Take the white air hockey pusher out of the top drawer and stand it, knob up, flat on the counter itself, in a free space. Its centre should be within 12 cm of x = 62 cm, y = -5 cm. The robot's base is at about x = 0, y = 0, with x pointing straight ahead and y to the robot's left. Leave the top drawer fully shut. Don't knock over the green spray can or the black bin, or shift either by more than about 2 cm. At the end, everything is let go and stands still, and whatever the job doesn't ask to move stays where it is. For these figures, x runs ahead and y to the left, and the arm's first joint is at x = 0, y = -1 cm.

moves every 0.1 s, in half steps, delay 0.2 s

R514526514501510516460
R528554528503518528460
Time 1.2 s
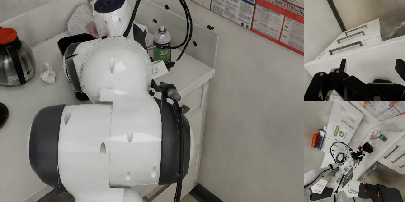C543 R489706475515596523409522466088e486611345

R544584546504528544461
R557606559506532554471
R561616569506534557482
R564618575506534557492
R565616579506534554500
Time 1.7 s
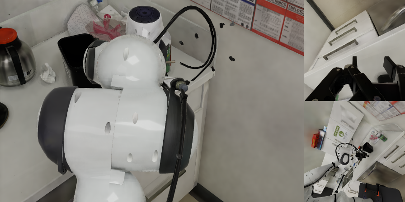C543 R494717479494597524402499481049e488611354

R568612587507534552500
R571612593509536551500
R570614592507534552500
R573616592506532554500
R575616592507532555500
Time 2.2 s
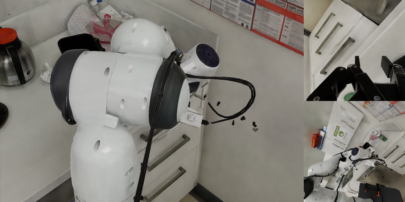C543 R504738488464587534408460505045e487615379

R577616593509532557500
R574618593507532558500
R565620593509534559500
R558618595509534559500
R540614596509534559500
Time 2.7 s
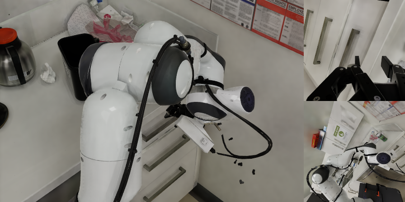C543 R517758500445568548433429524045e493631406

R527608597509534559500
R503604605507524544500
R485604612504512527500
R467588610503504514500
R455572605503502508500
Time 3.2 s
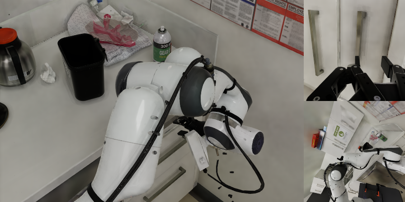C543 R521779513438546563465411531045e506655422

R465554586
R476542569
R493526550
R504514535
R511506525
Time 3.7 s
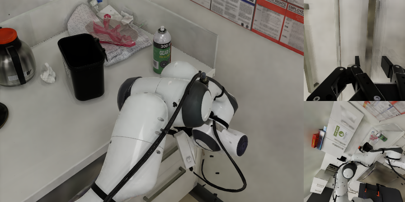C543 R512791526435542563470409529045e506669428

R511504520
R511504517
R509504514
R504504510
R503502506
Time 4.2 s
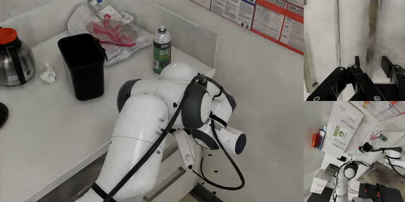C543 R513792529436542564470409530045e506672429

hold
hold
hold
hold
hold
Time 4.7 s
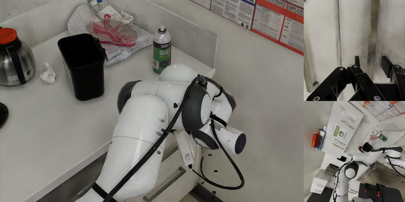C543 R513793530436542565470409530045e506673429

hold
hold
R499498499500498500460
R500498497500498500460
R500500497500498500460
R500500497500498500470
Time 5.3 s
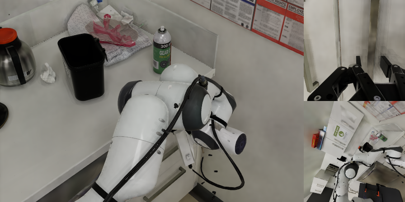C543 R513793530436542565471409530036e507673429

R499500496500498500480
R500500494499498499484
R508500486499498499484
R515500479499498499484
R537500457
R556500438
R586500408
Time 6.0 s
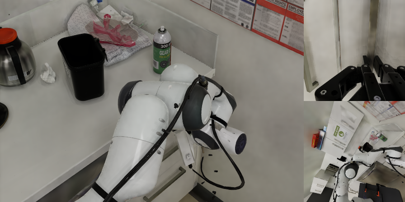C543 R514792530436542565471409530017e507673429

R608500385
R625500368
R634500359
R635500358499504496490
R634502359499504496490
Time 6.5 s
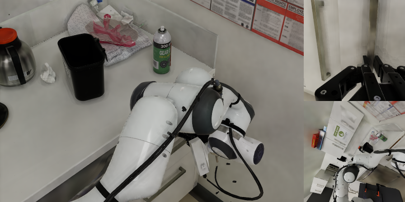C543 R526792517434541563472409529017e515672425

R628502365499504496490
R625502368499504496490
R613502381499504496490
R600502391
R577502413
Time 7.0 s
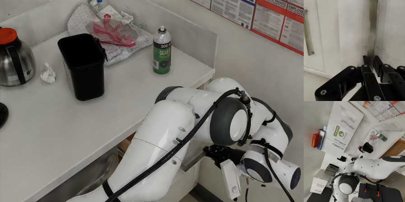C543 R549792495435541564472409529017e527670418

R559502432
R534502457
R515502476
R504502487
R501502490
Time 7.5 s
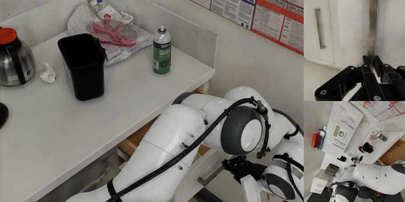C543 R562792482437542566471409531017e533670413

R501502490
R501502490
R500502492
R499502493
R497502494
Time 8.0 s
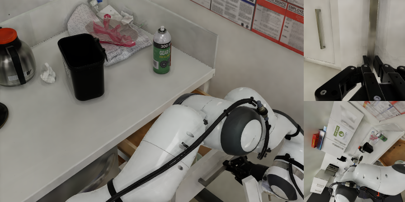C543 R562792481436542565471409530017e533671413

R496502496
R496502496
R496502496
R496502496
R496502496
R496502496
R496502496
R496502496
R496502496500498500540
R496502496500498500540
R513490482500500500540
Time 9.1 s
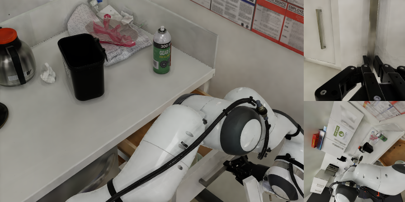C543 R563792481436542565471409530017e533671413

R530470479503502500540
R538434476501494487533
R542404477500484477523
R530370493496472462513
R514346508494464452500
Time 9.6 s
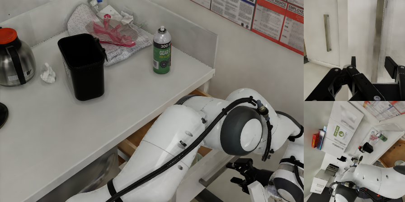C543 R566792473435547560466411532061e533670413

R492346523491460443500
R475358531490460439500
R455380537490458439500
R445400538491458438500
R432424546493458439500
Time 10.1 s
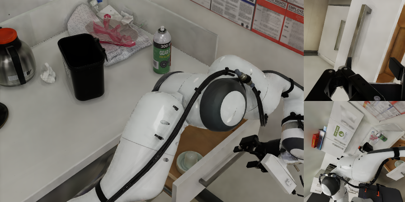C543 R570769472439570537433430524070e521652412

R422440550494458441500
R408458558493458442500
R398470565493458442500
R391478573493460442500
R389482575494460443500
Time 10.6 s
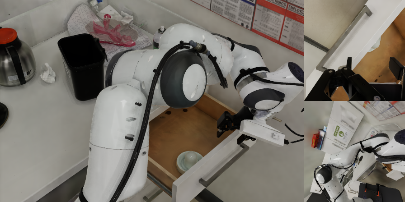C543 R558759481464593512407463501070e499637412

R401484568496466451500
R415484560497472458500
R448484538501486473500
R477486523506496486500
R497488511508504494500
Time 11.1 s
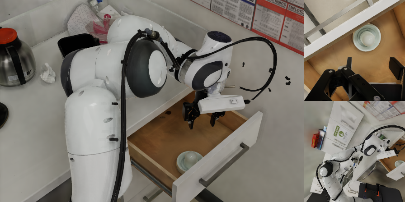C543 R539758493496600497403495475070e480634411

R504488507510508499500
R499488510508508500500
R492490514510506501500
R487490513508506503500
R484492510507504504500
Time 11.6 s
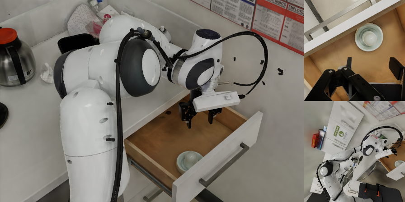C543 R539757494501600497404500473070e477634411

R484494507504502504500
R490496504
R494500503
hold
R501504501
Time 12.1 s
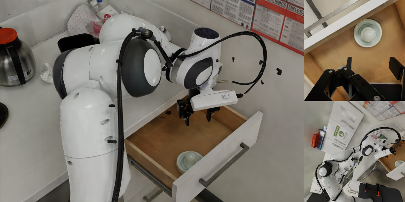C543 R537756495501600500403500474070e478632410

R501504501
hold
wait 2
R494530494
R486560486
R480604477
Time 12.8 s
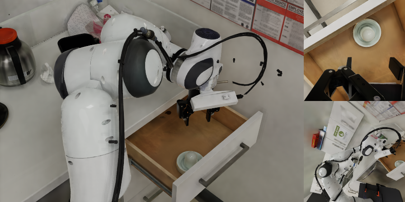C543 R537756495500600500403500475070e478633410

R481638470
R493654470
R504656473
R514638483
R521618490
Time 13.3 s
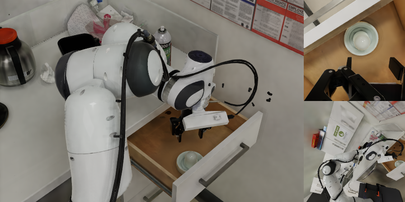C543 R531775491498600501403499476070e478637414

R521590498
R520570508
R517544514
R514526517
R513514516
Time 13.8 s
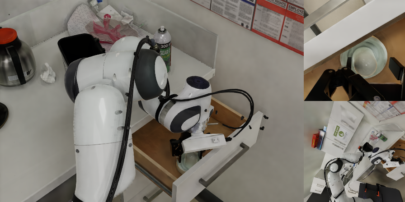C543 R532793487499600499403499477070e481646422

R510510516
R509510511
R510512510
R510512507
R507510504
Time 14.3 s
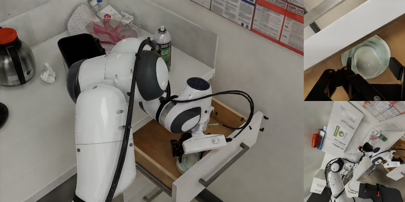C543 R533795488500600500403500476070e481648423

R504506501
R501502501
hold
hold
R499496499
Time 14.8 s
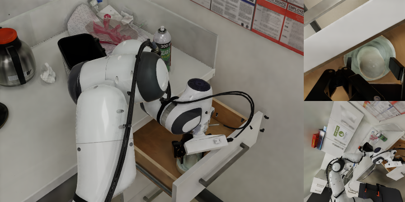C543 R534796489500600500403500474070e481650424

R497496497
R497498497
R497498497
R497498497
R497498497
R497498497
R497496497500502500460
R497496497500502500460
R497496497500502500460
R497496497500500500460
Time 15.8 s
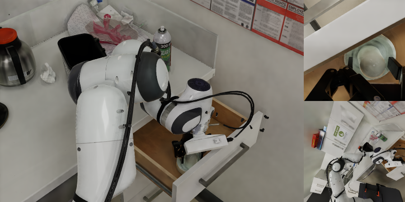C543 R534796489500600500403500474061e481650424

R497494497500500500460
R497494497500500500460
R496472499500500500460
R494448500500500500460
R492400503
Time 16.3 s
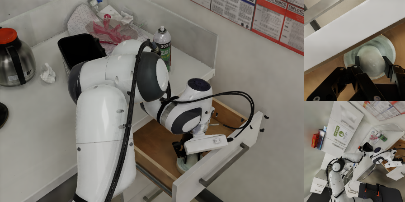C543 R534796489500600500403500474044e481649424

R487358504
R483326503
R479310499
R472316494
R466326492
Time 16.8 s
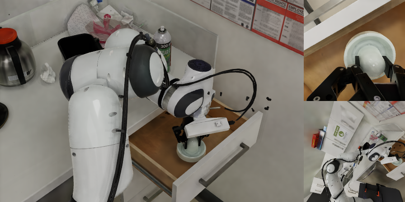C543 R534777493501600501404501473044e479640417

R443358492
R424386495
R388428496
R363456499
R343482499
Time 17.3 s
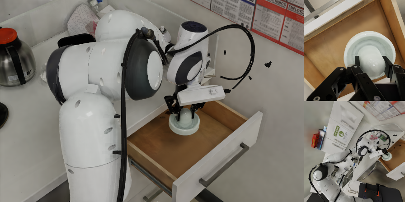C543 R524748494499600501404499474044e477625401

R335494499
R333498504
R335498508
R336496512503502494490
R339496515503502494490
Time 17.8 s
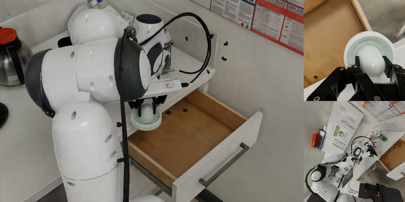C543 R492745495498600499404498474044e471621394

R347496518504502496490
R354494522506502494490
R381504526506502494490
R401516529504502493490
R438540531506502491490
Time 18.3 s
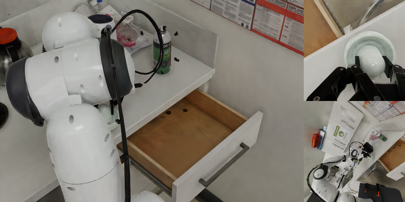C543 R459745494497600498404496474044e464622392

R462562533506502491490
R485564533506504491490
R494558531504504493490
R497538531504504496490
R496522533506502497490
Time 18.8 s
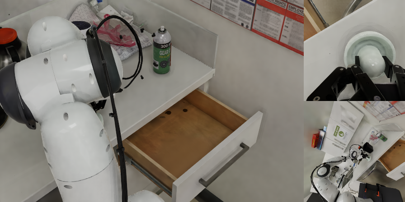C543 R448751494499600498404498473044e459624394

R496510533507502499490
R494506531507502499490
R496506530
R496506527
R497508523
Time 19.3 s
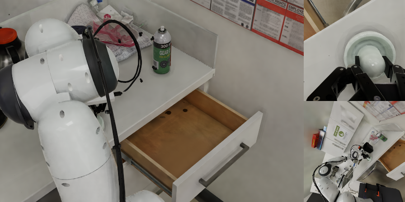C543 R448754495500600498403499474044e458626396

R499508516
R499506510
R500502506
hold
hold
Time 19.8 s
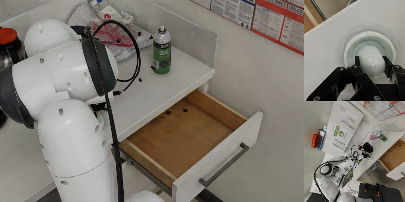C543 R448755498500600500403500475044e457627397

hold
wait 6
R501498496499500501516
R501498496499500501516
R501498496499500501516
R499498496499500501509
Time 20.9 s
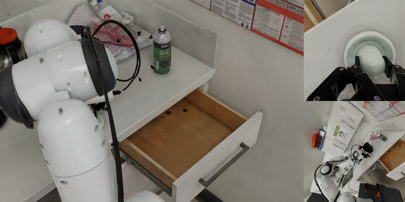C543 R448755499500600501403500475048e457627397

R499472496
R497446494
R504414493
R513392487
R538402479499504504500
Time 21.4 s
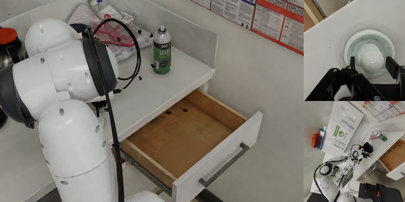C543 R447753499500600501403500475060e458626396

R562420469500510511500
R603460453503518520500
R637492436504522527500
R655512426506524534500
R662520424510524538500
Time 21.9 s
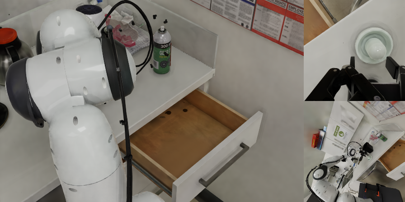C543 R457738499494600503402495482060e467620390

R659520424513524538500
R655518429514526540500
R652516431516526538500
R652516434516526538500
R650518434514524537500
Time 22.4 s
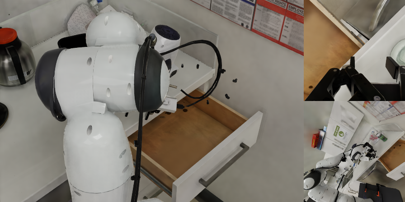C543 R490742488473596510404473500060e480616385

R650518437513524538500
R652520443513524538500
R657526450511524537500
R664530457511524534500
R667534463510524532500
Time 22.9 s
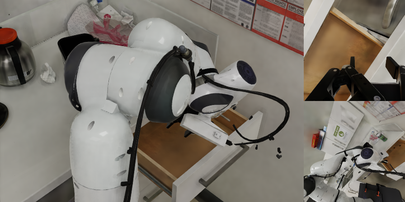C543 R521745475454585526415449515060e490617385

R665544467510524532500
R663554470510524535500
R641580480510524535500
R620604490510524535500
R582642505510522535500
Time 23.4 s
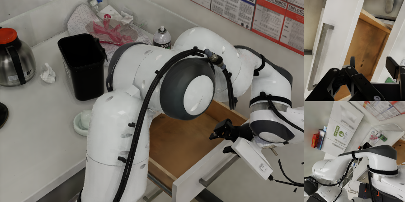C543 R551748464442570543434429526060e505628397

R552668515511522537500
R527678524511520534500
R514676528510520532500
R497646540509516525500
R486616548509512520500
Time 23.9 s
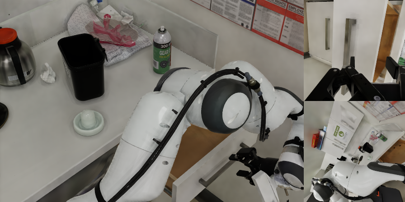C543 R564773463437552558459415532060e525650408

R478576554507504510500
R473546555507500504500
R478522548
R482512538
R485510530
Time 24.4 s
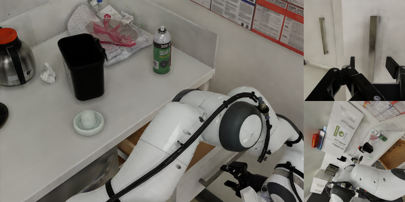C543 R558792471436541565472409530060e533667412

R485514527
R482514530497502494500
R479514530496502493500
R463512545496502496500
R445510558
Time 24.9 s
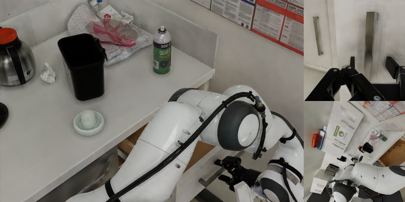C543 R555792477435540565472408528060e531667414

R420510584
R399508602496500496500
R382504614494500497500
R375502618493500496500
R375500618493502496500
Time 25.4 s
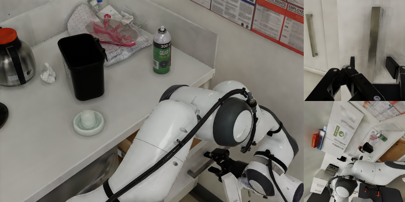C543 R545793488435539565472408527060e527667417

R377500615493502496500
R384500608494502497500
R390502602
R403502592
R414504587
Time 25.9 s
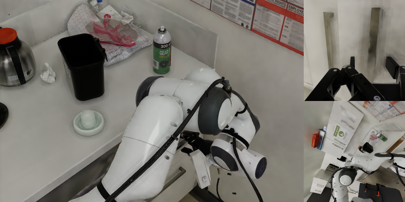C543 R523793510436541565471409528060e516666423

R428506575
R441510565
R455514551
R466518543
R480518528
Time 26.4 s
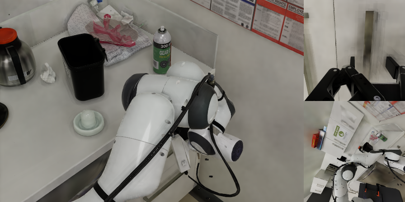C543 R508791524435541564471409529060e509667426

R489520520
R487518518
R487518518
R487518518
R489518520
R486516517
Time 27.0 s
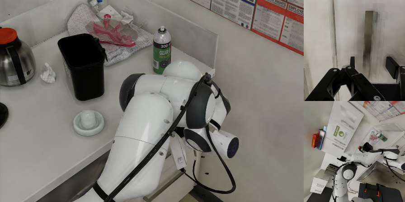C543 R506791526436541565471409529060e508667427

R486514517
R483512514
R483510514
R482508513
R480506511
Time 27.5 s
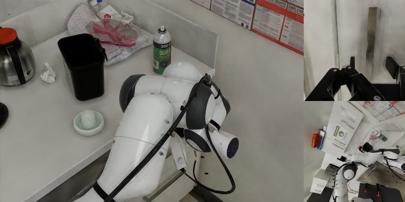C543 R507793527437542565471409530060e508668427

R480504511
R480502511
R480502511
R480502511
R480502511
R480502511
R508488486
R537476463
R556462440
R576448420
R579442409
R570440404
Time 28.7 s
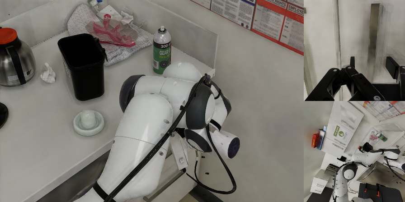C543 R510793526438543565470410530060e508668427

R548450415
R525462429
R511472441
R505478446
R508482452
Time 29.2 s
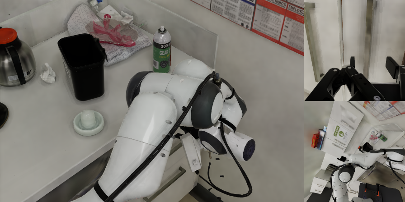C543 R519787520438543566470410530060e512663424

R507490459
R501498470
R497504483
R494508494
R496508501
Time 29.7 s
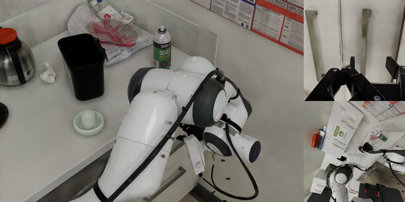C543 R520784514436542565471409530060e513659422

R497506506
R499504507
R499504507
R500504506
R501504507
R503504506
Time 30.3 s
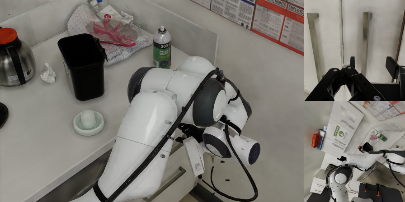C543 R519784513436542564470409530060e513659422

R503504506
R503504506
R503504506
R504504504
R504506504
R503506503
R503506503
R501506501
R501504501
hold
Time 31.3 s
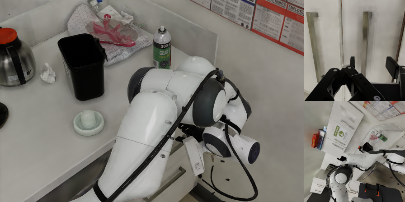C543 R519784513436542564470409530060e513659422

hold
hold
hold
hold
hold
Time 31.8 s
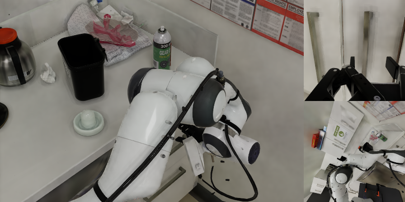C543 R519785514436542564470409530060e513659422

hold
hold
hold
hold
hold
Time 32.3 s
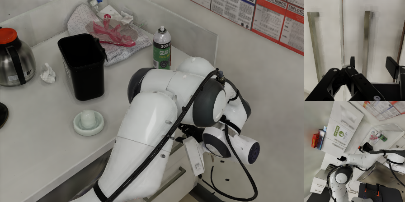C543 R520785514436543564470409530060e513659422

hold
hold
hold
hold
hold
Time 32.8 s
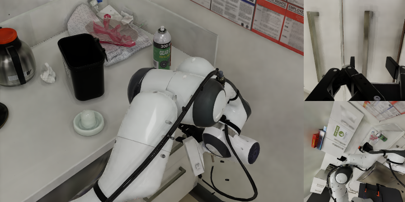C543 R520785514436542564470409530060e513659422

done
